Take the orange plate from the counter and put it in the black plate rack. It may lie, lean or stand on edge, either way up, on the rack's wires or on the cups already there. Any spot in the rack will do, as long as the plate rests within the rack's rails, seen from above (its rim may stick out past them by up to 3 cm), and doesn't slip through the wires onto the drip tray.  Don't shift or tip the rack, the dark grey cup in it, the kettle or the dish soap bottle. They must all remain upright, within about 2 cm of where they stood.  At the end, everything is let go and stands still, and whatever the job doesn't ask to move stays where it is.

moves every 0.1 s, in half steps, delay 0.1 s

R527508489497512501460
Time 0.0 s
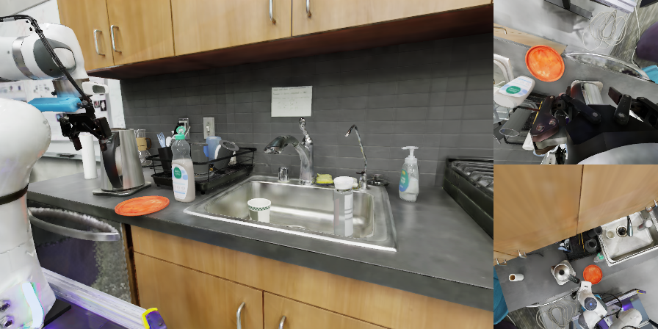C510 R375519447501598521402497518089e376424317

R553516475493522503460
R554516476493522503460
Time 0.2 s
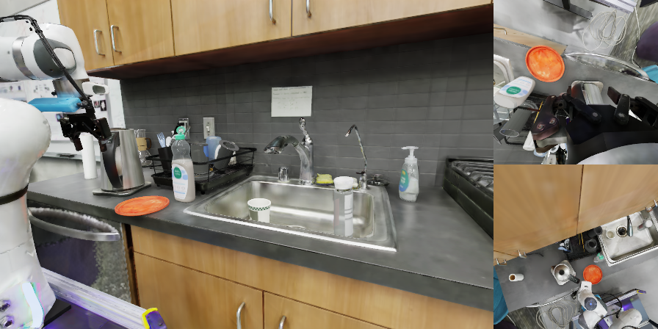C510 R377520446501598520402496521075e375424317

R569520469493526503460
R578520463492528502467
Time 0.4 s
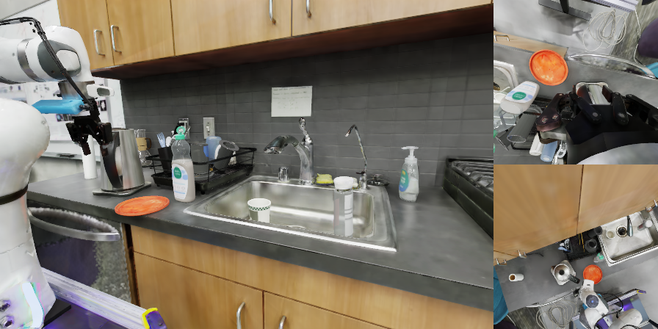C510 R380521445501598519403496525060e375424317

R588524458492532502477
R576516462493526500488
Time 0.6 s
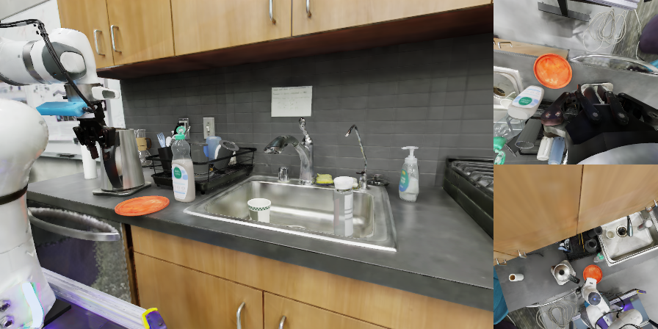C510 R387524442500599516406495533034e374423318

R577520460493526500500
R579522457493528500500
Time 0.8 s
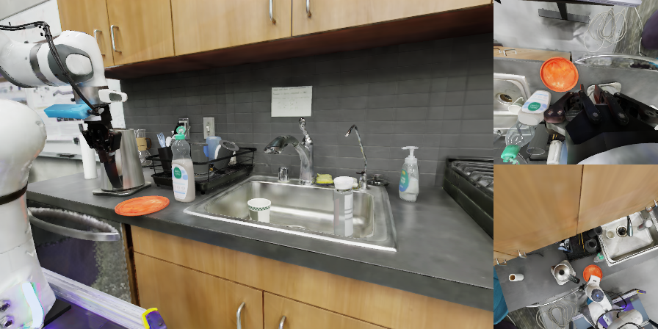C510 R392526440500599514408495539032e373423318

R587528452491532499500
R573522460493528500500
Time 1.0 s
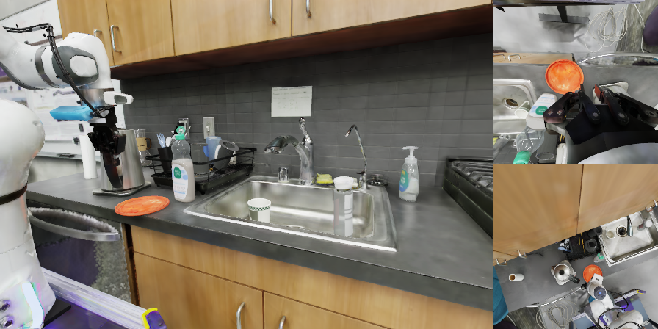C510 R396528439501599513410495544032e372423319

R572526461493528500500
R573532462491530499500
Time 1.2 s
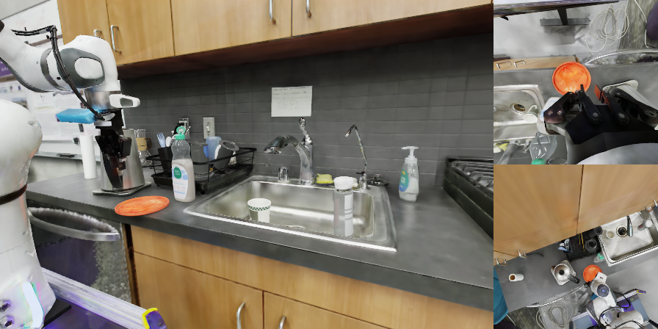C510 R401530436501599511413495550032e371423320

R582542461490532501500
R569536469493526500500
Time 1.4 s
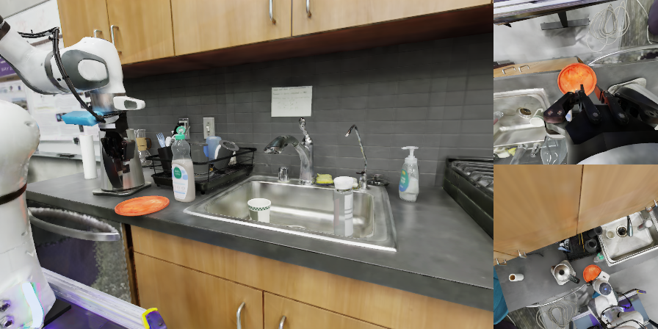C510 R406532433501600509417496556032e370423321

R568546473493528500500
R567550475493528500500
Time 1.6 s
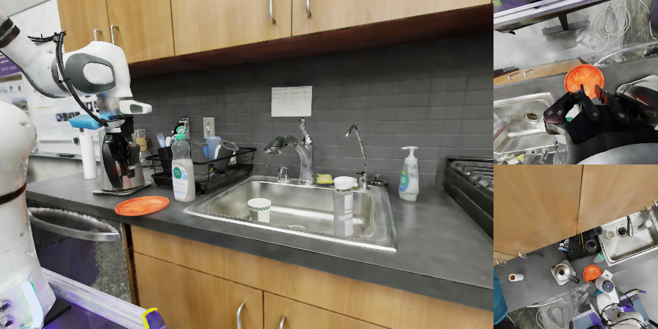C510 R410535430501600507421496561032e369422323

R566554477493526500500
R562552479493524500500
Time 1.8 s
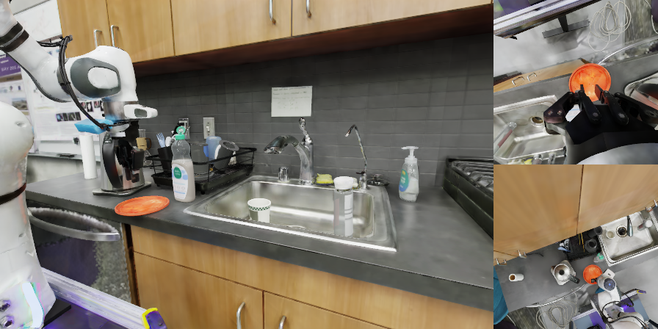C510 R414538428500600505425497566032e370421327

R548538486496518499500
R538534489497516498500
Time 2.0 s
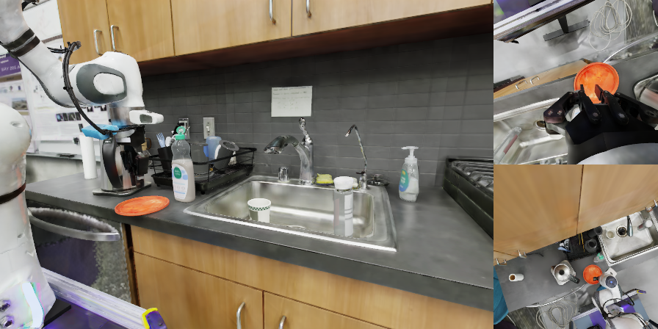C510 R419543426500600503429498571032e371419331

R532530492497516498500
R529528493497516498500
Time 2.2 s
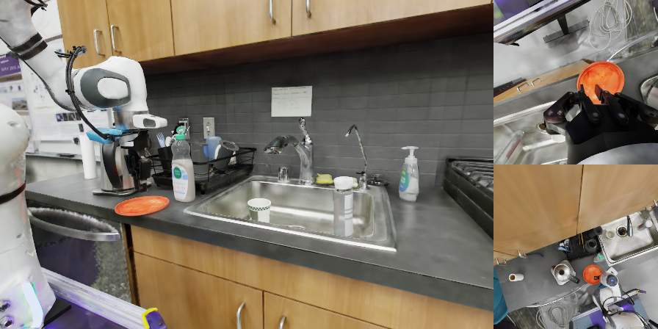C510 R420544426499600502431498573032e372418333

R526526493497514498500
R526524493497512498500
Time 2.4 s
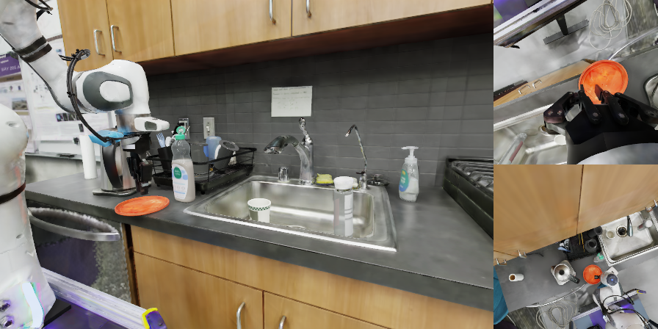C510 R421547425499600501434498575032e373418336

R523522494497512498500
R523520494498510496500
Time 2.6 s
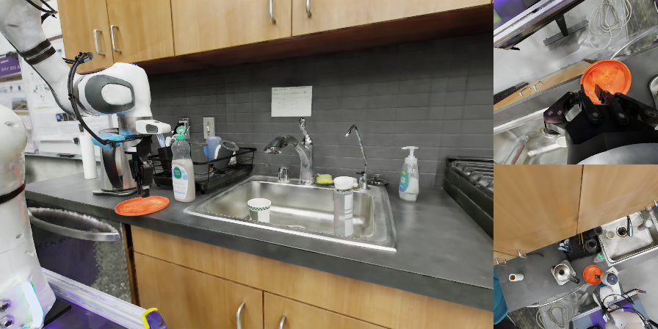C510 R422548425499600501435498576032e374417338

R524518497498510496500
R521514497498508496500
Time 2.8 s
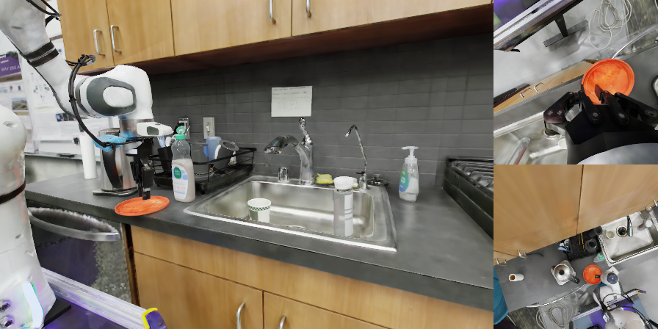C510 R422549425499600500437499578032e375417339

R518510498498506496500
R517504499498506496500
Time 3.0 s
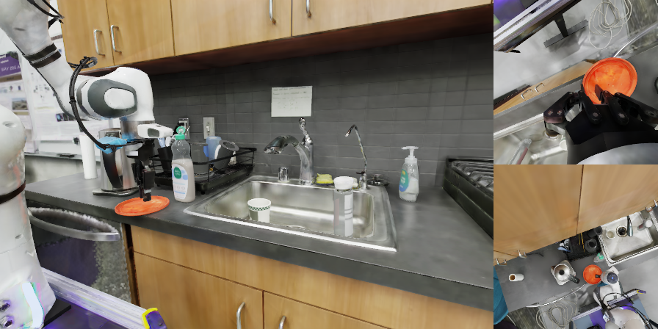C510 R423550424498600500438499579032e375417340

R516500501
R516498501
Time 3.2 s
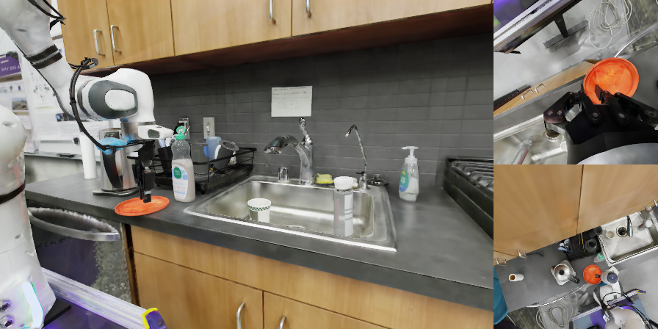C510 R423551424498600499439500579032e376416341

R515498503
R512498503
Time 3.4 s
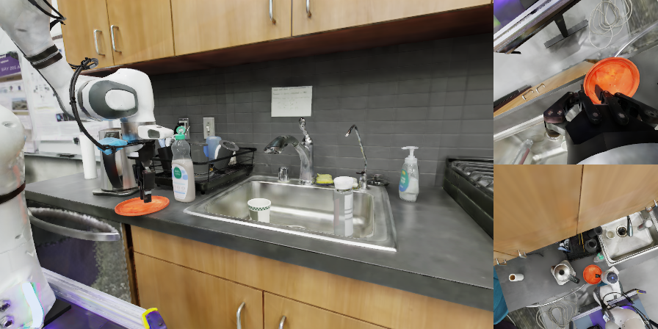C510 R424551424499600499439500580032e376416341

R508498503
R503500502
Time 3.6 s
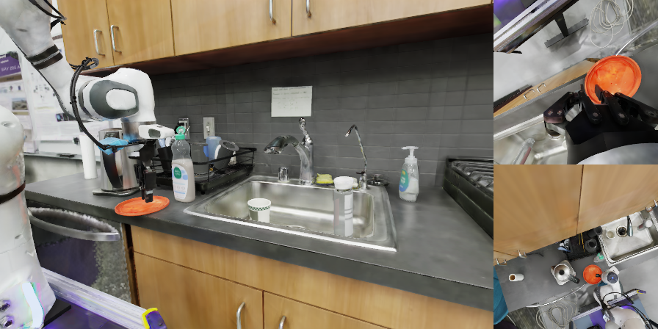C510 R425551424500600499440500580032e376416341

hold
hold
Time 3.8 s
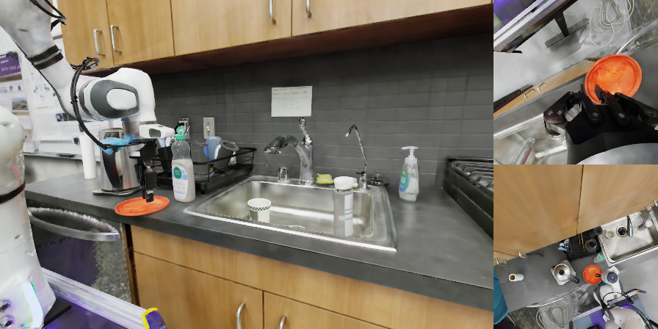C510 R425551424500600499440501580032e376416342

hold
hold
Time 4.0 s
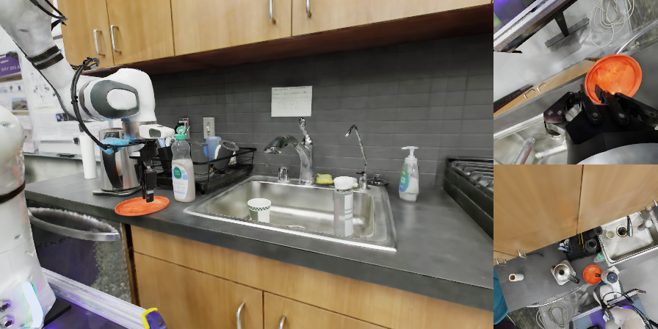C510 R425551424500600499440501580032e376416342

hold
R502526501
R504554501
R504562498
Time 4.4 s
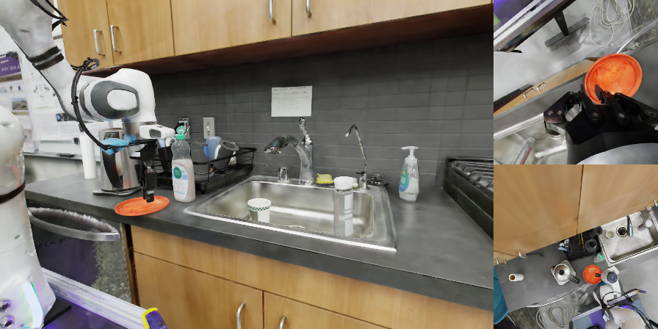C510 R426552425501600500440501580032e377416344

R500560493
R497544493
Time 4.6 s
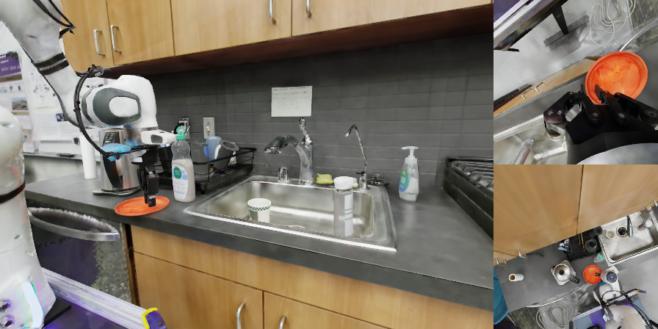C510 R426556425501600500440501580032e379416347

R497528493
R497514493
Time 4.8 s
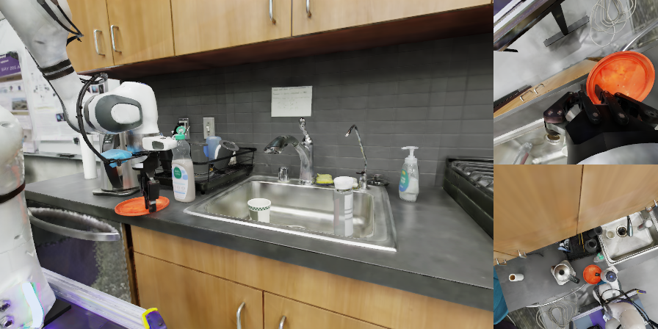C510 R426559425500600499440501580032e382415351

R499508494
R499506494500498500468
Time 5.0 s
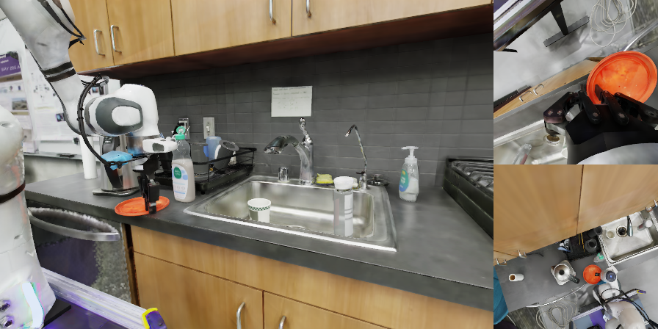C510 R426560425500600499440501580032e383415352

R499506494500498500468
R498506492500498500472
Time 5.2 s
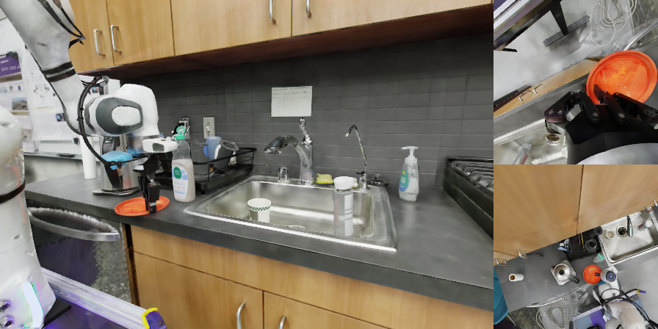C510 R426560426500600499440501580023e383415352

R497508491500500500483
R497506491500500500493
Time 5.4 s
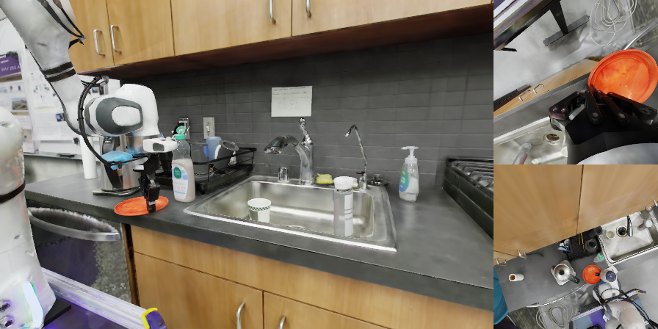C510 R426560426500600499440501580008e383415352

R497504491500500500493
R495492489500500500493
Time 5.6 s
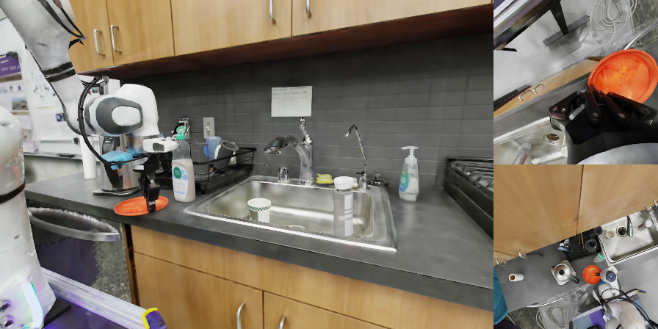C510 R426560426500600499440501580007e383415352

R494478491
R489450491
R484420492
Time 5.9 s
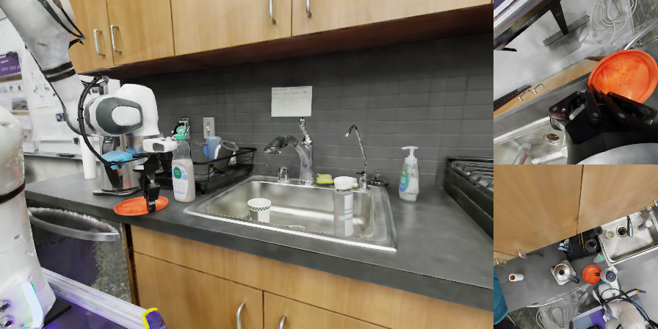C510 R426560426500600499440501580007e382415351

R477384494
R472358498
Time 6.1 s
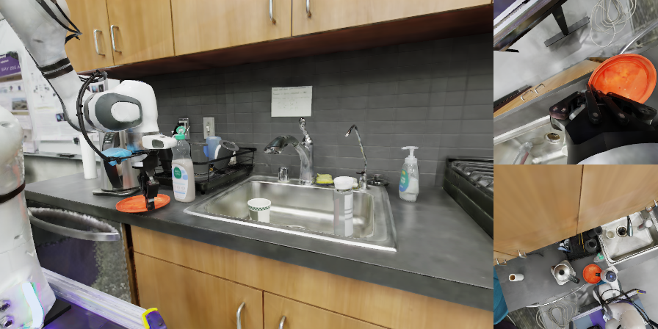C510 R426556425500600498440501580006e380416348

R474384499
R475420498
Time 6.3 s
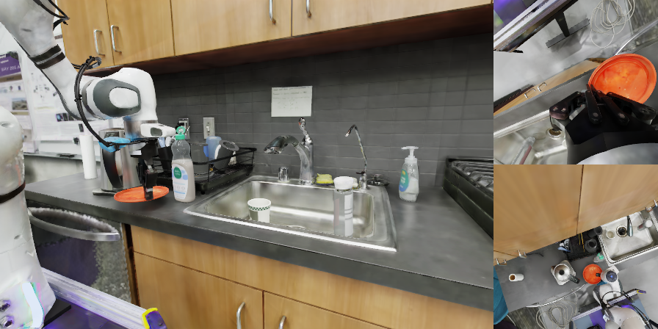C510 R425548425501600498440502580006e375417341

R477456494
R480478494
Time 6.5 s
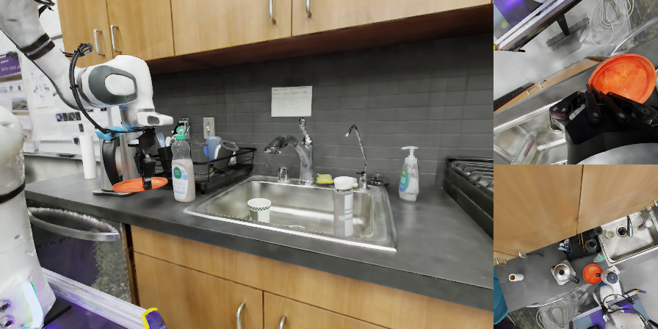C510 R425542425502600499440502580006e371418336

R479488496
R482490498
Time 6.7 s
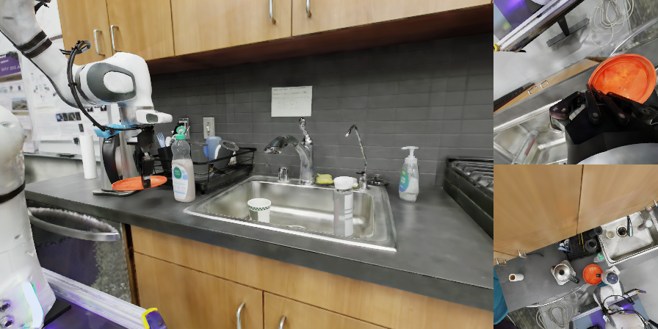C510 R424541425502600499440502580006e371418334

R486492500
R491494499
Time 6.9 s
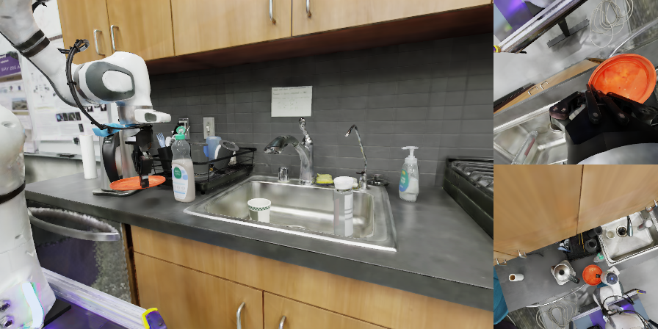C510 R423541425501600498440502580006e370419334

R496496499
hold
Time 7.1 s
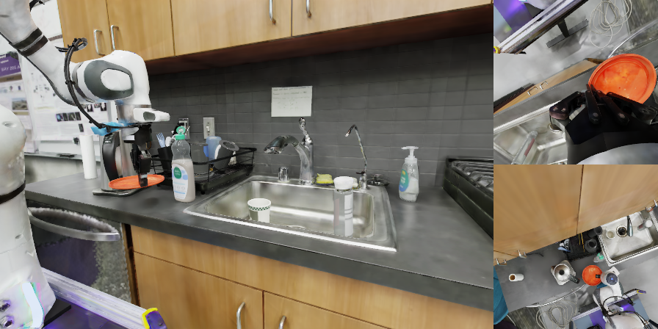C510 R422540425501600499440502580006e370419333

hold
hold
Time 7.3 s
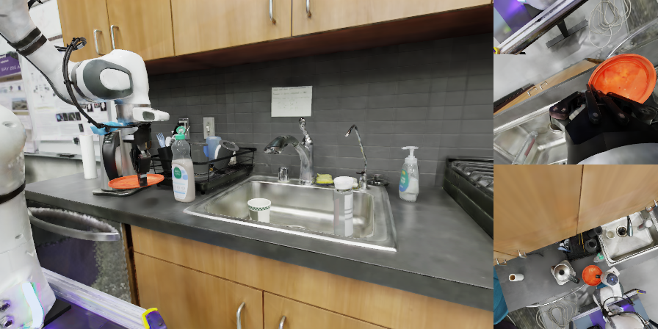C510 R422540425501600499440501580006e370419332

hold
hold
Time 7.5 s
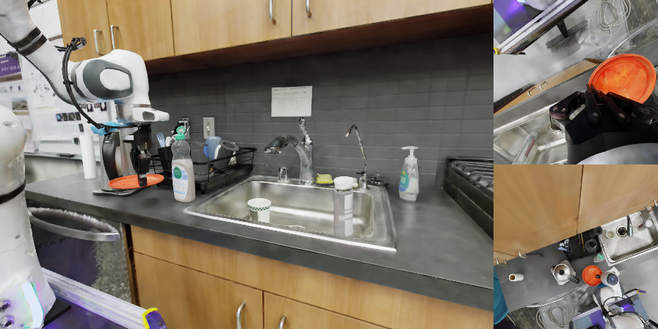C510 R422540425501600499440501580006e370419332

hold
hold
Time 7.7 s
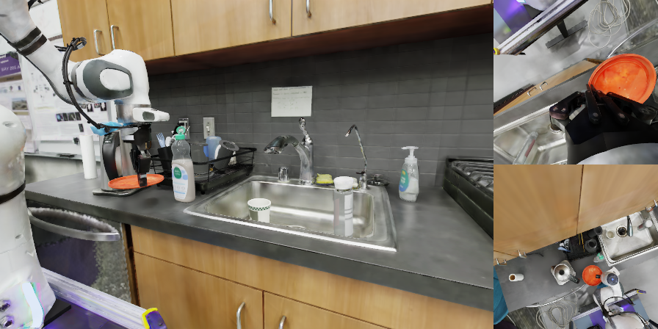C510 R422540425500600499440501580006e370419332

R498476496500506500495
R494452491500516500495
R485420490500532500495
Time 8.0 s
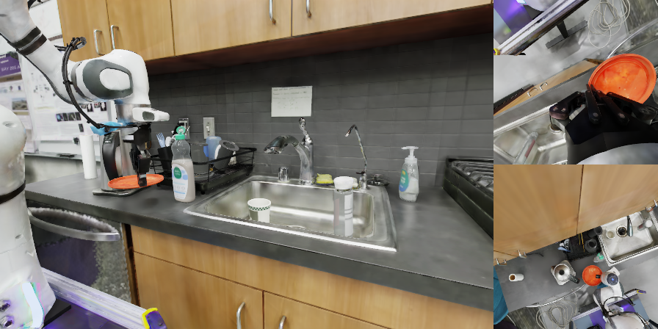C510 R422539424500600499441501581006e369420331

R481394489501544498495
R475380498501550498495
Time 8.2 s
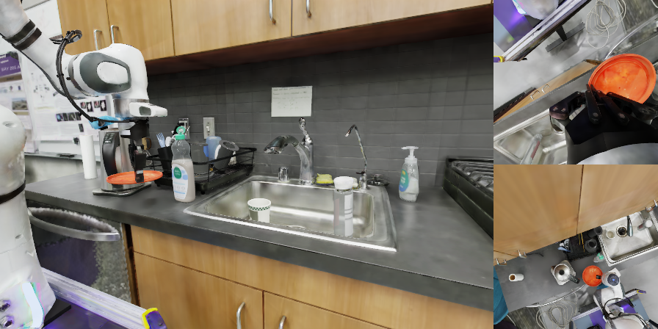C510 R420533423498600499450500586006e366422326

R472378506501554496495
R469384521499556494495
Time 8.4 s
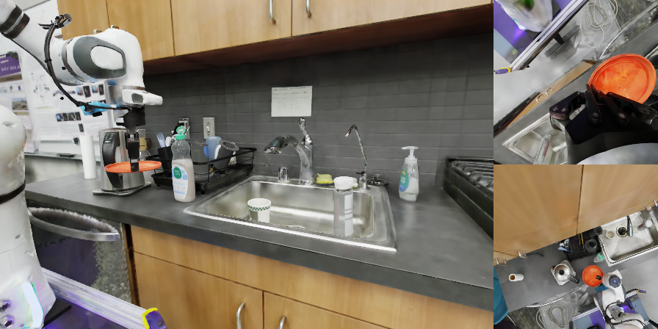C510 R418526423498600500458499591006e363424322

R471394533496558495495
R474414553496558495495
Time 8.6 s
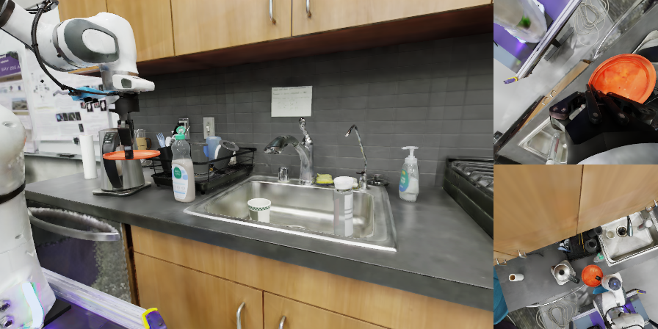C510 R415518424498600501470498595006e360427319

R479430570495556497495
R489454563494544498495
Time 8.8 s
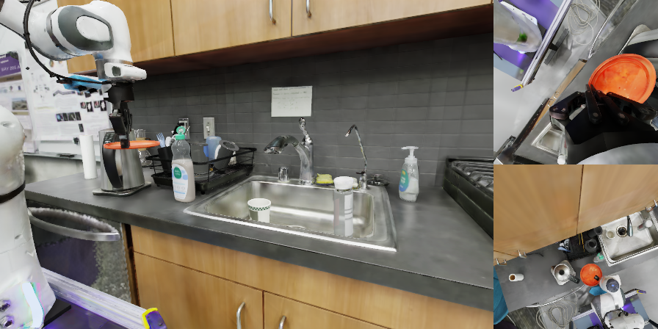C510 R411510428500600502486498599006e357427320

R493472575493542500495
R497482587493546503495
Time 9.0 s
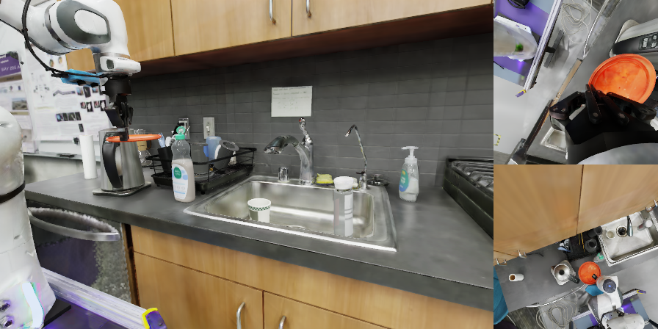C510 R410507432501600503496498600006e357426322

R500490579493538503495
R507496591493540503495
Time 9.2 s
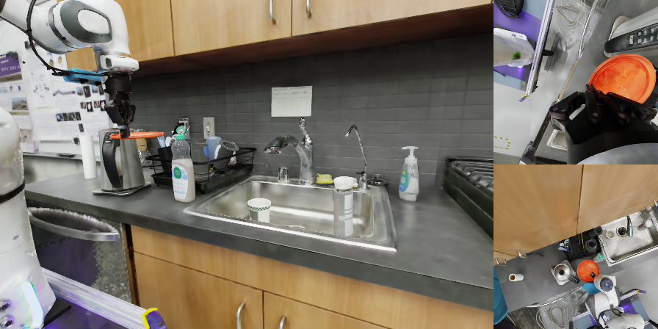C510 R409506436501600502503498600006e357425325

R510502600494544501495
R512504590496538502495
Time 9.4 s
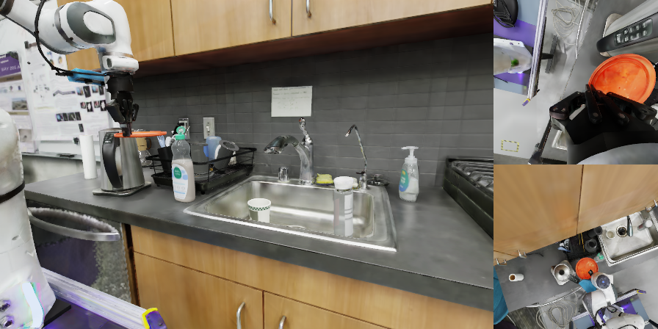C510 R408505440500600501512499599006e358423330

R520508600496540502495
R528512605499544502495
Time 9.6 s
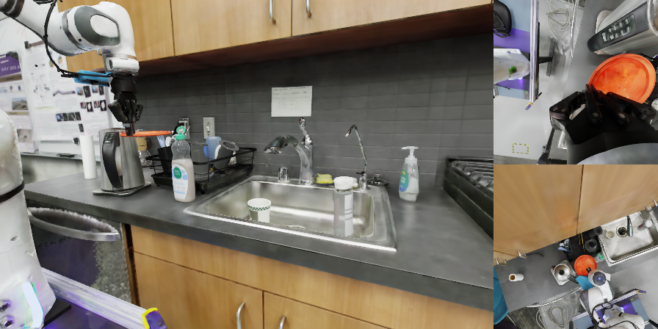C510 R409505446500600500524500597006e361420337

R527510590499538502495
R537514592499540502495
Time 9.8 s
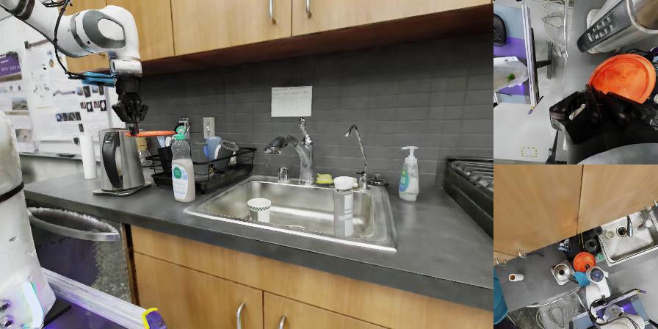C510 R409505451500600500531500595006e363419340

R548516597497546501495
R545512580498536499495
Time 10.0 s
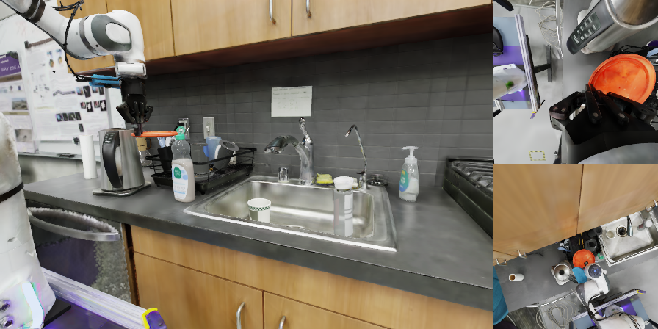C510 R411506455499600501540500591006e365418345

R558514579497538498495
R568516579497542498495
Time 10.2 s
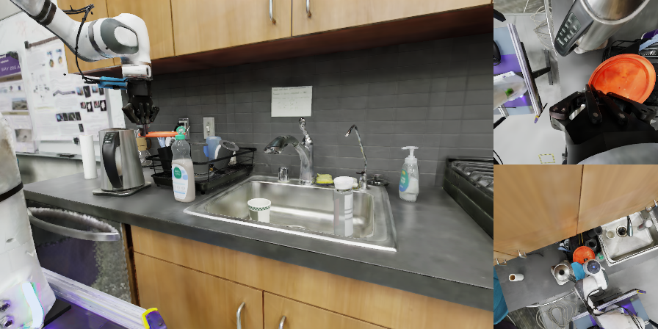C510 R413507460498600501549500587006e369417350

R580514575498550496495
R584516573498554499495
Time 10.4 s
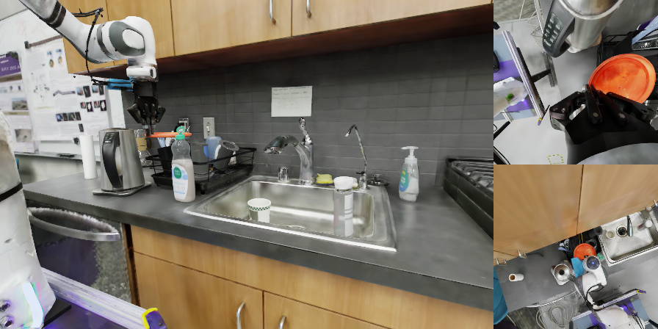C510 R417507463499600500558501581006e372416354

R582514564498556499495
R578512557498556499495
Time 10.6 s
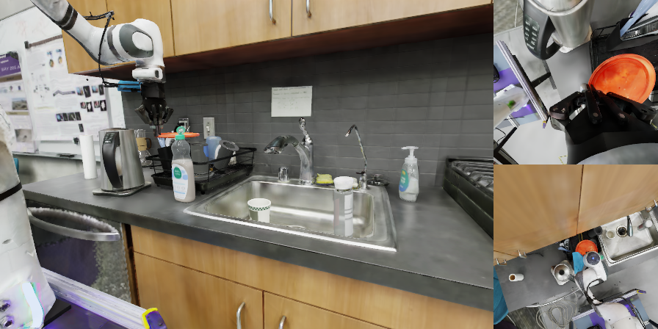C510 R422508466499600500568501573006e376416358

R572510550499550497495
R567508544499546497495
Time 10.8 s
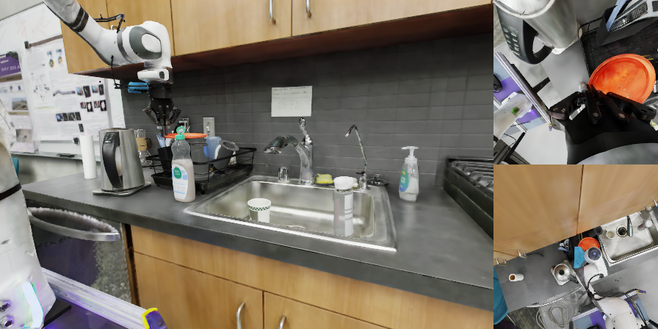C510 R427509469498600500578502563006e380416362

R554518531499532497495
R544530520501520498495
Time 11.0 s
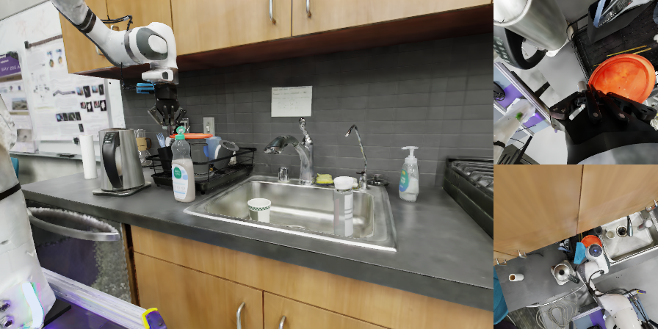C510 R431509470498600500584502554006e383416364

R528536516501510498495
R517538514501506496495
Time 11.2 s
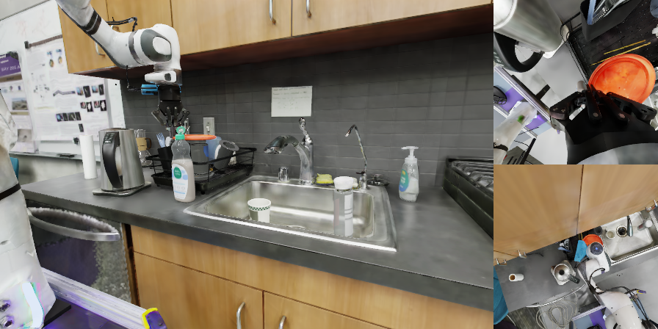C510 R433510471497600500586502551006e385416365

R508536513501504496495
R502532511501504496495
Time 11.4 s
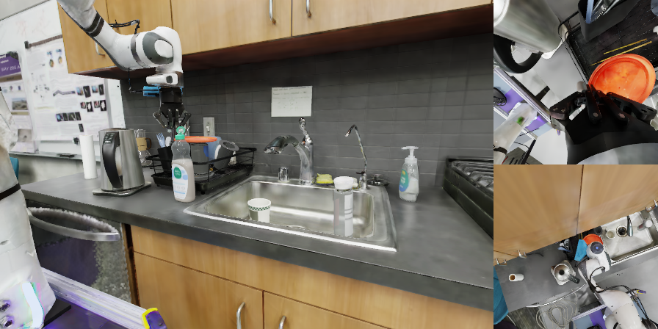C510 R433512471497600500587503550006e386416365

R504526512501502496495
R507520512502502494495
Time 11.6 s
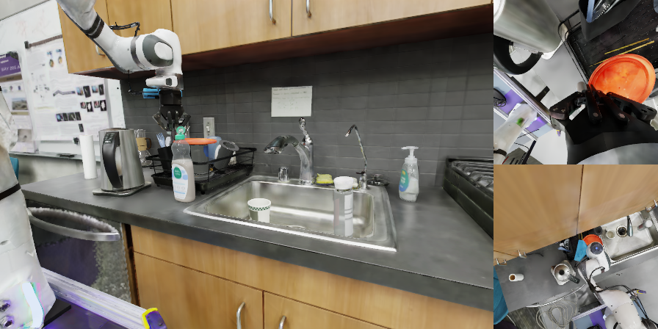C510 R432514471497600500587503550006e386416366

R509514511502502494514
R509510511501504496514
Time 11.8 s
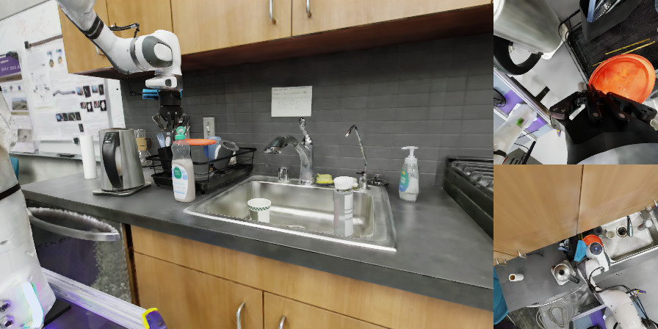C510 R432514471497600500587503550006e386416366

R509500511501504496517
R509492511499502494506
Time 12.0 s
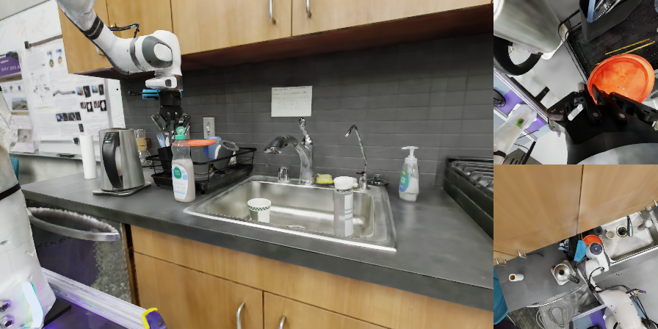C510 R432514471497600500587503549018e386416366

R509474511499502494517
R511456509499502494513
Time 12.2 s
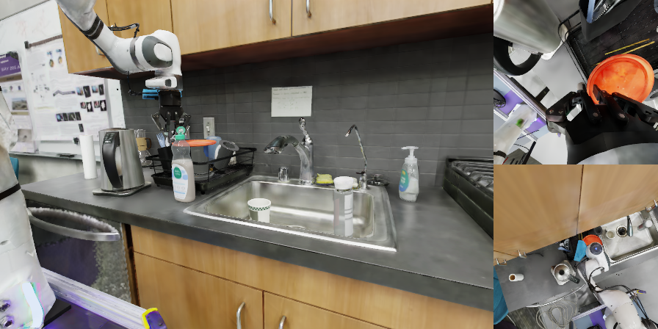C510 R432514471497600500587502549025e386416366

R502432501499502494533
R492416494498502496524
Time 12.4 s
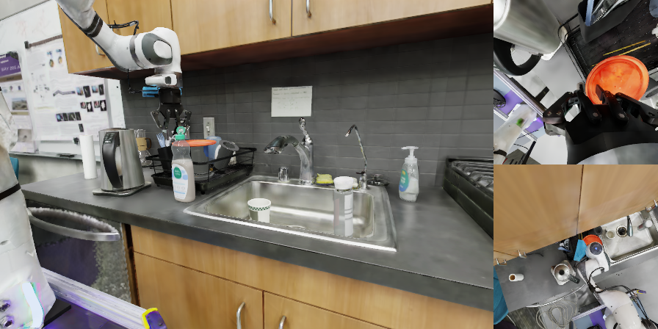C510 R432511472498600501587502550036e385416365

R477404484498502496540
R461398479498504499540
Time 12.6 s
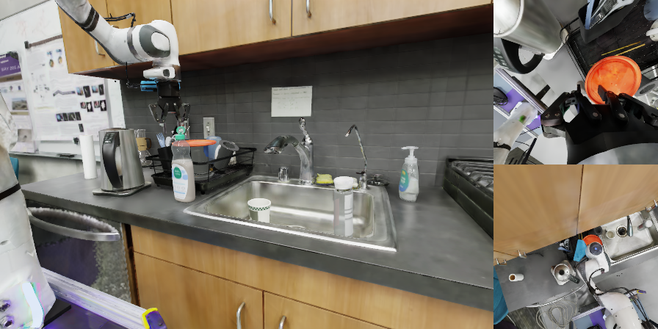C510 R432505471499600500587501550051e383416364

R468428483500504500533
R481458489500504500523
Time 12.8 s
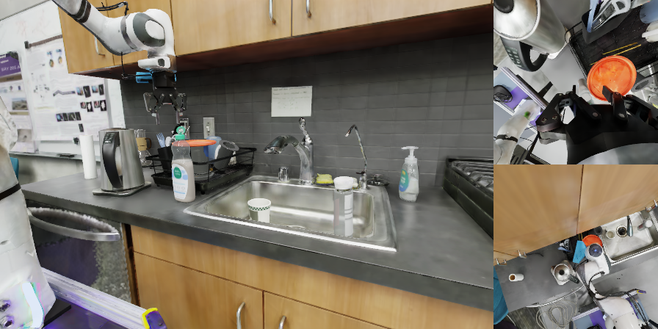C510 R428496469500600500587500550075e379416361

R495486497499504502514
hold
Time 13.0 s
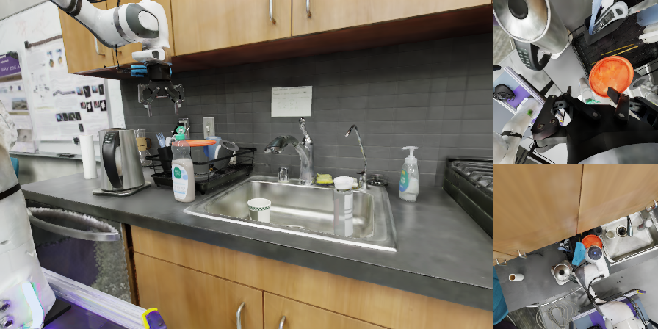C510 R427493469501600500587499550087e377416359

R503508502499504504500
R504508505
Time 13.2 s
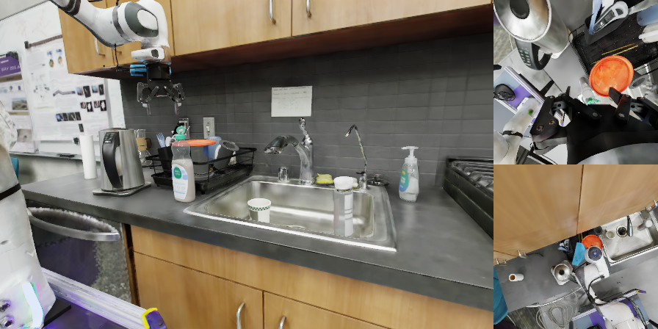C510 R427493468501600500587499550089e376416359

R503508507
R501506506
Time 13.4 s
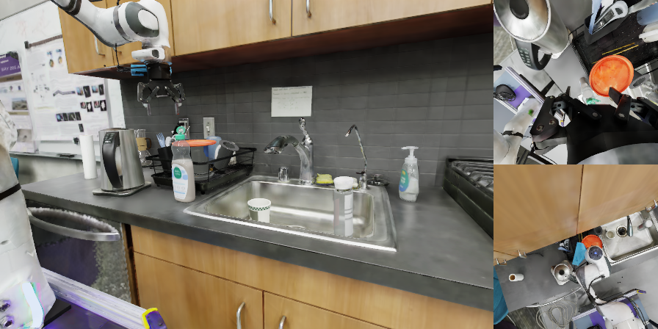C510 R427493468500600500587500549089e377416359

R501504506
R501498506
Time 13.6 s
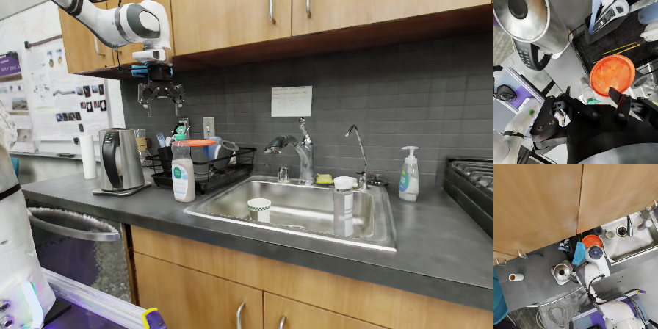C510 R427494468500600500587501549089e377416360

R501496506
R501494506
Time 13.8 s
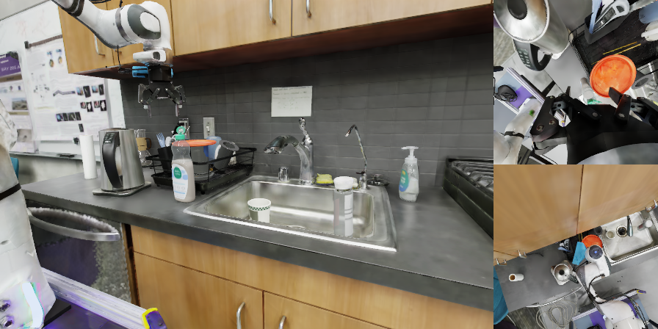C510 R427495468499600499587501548089e378416360

R501496503
hold
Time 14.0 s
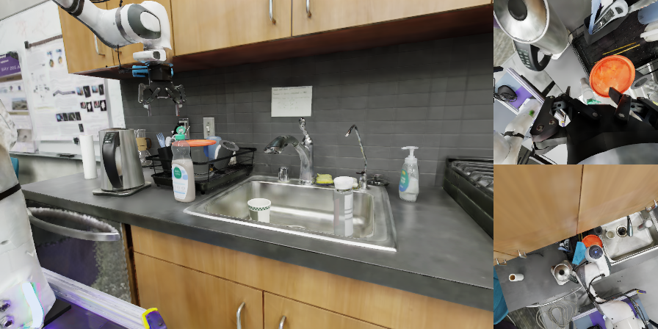C510 R427494469499600500587501548089e378416360

hold
hold
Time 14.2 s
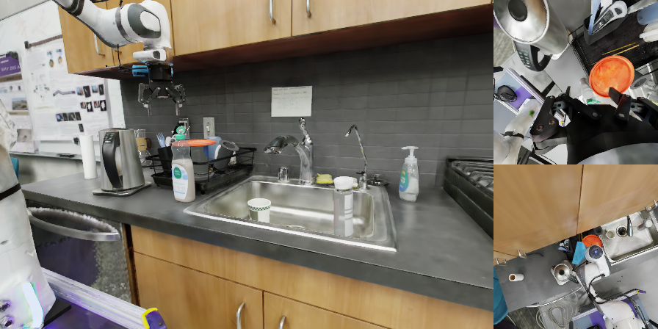C510 R427494469499600500587501548089e378416360

hold
hold
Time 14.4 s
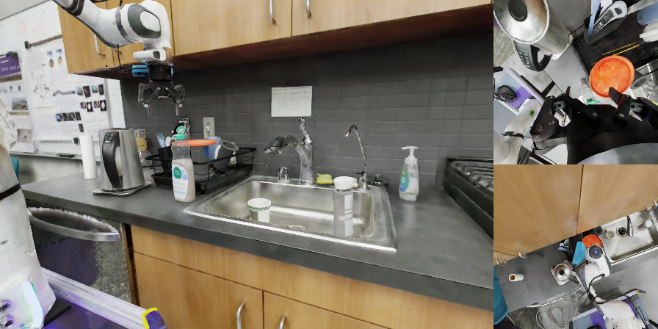C510 R427494469499600500587501548089e378416360

hold
hold
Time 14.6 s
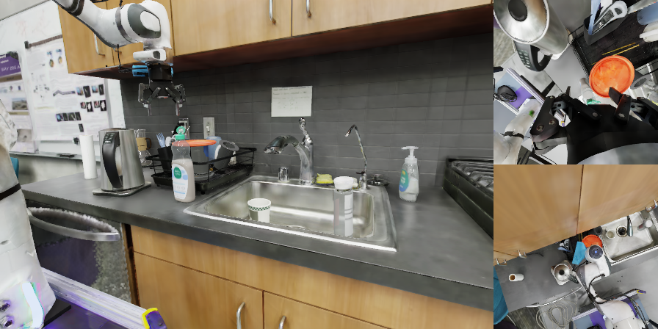C510 R427494469499600500587501548089e378416360

hold
hold
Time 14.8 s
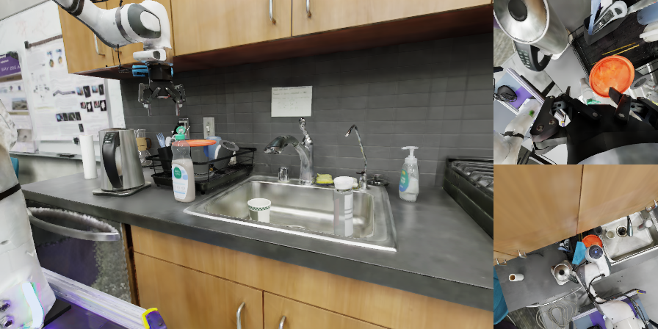C510 R427494469499600500587501548089e378416360

hold
hold
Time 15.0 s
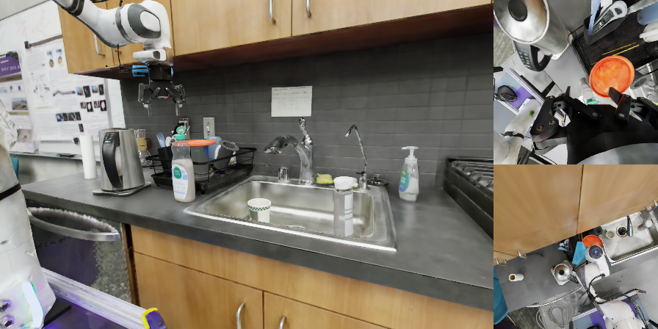C510 R427494469499600500587501548089e378416360

hold
hold
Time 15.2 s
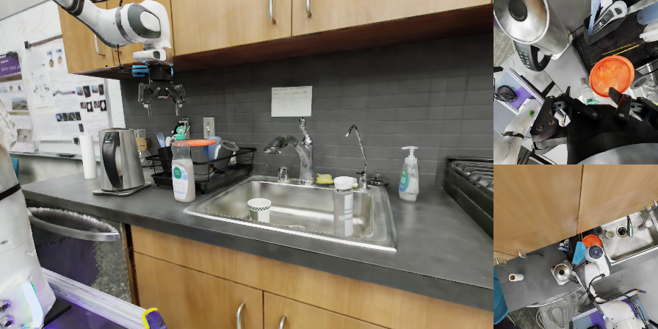C510 R427494469499600500587501548089e378416360

done
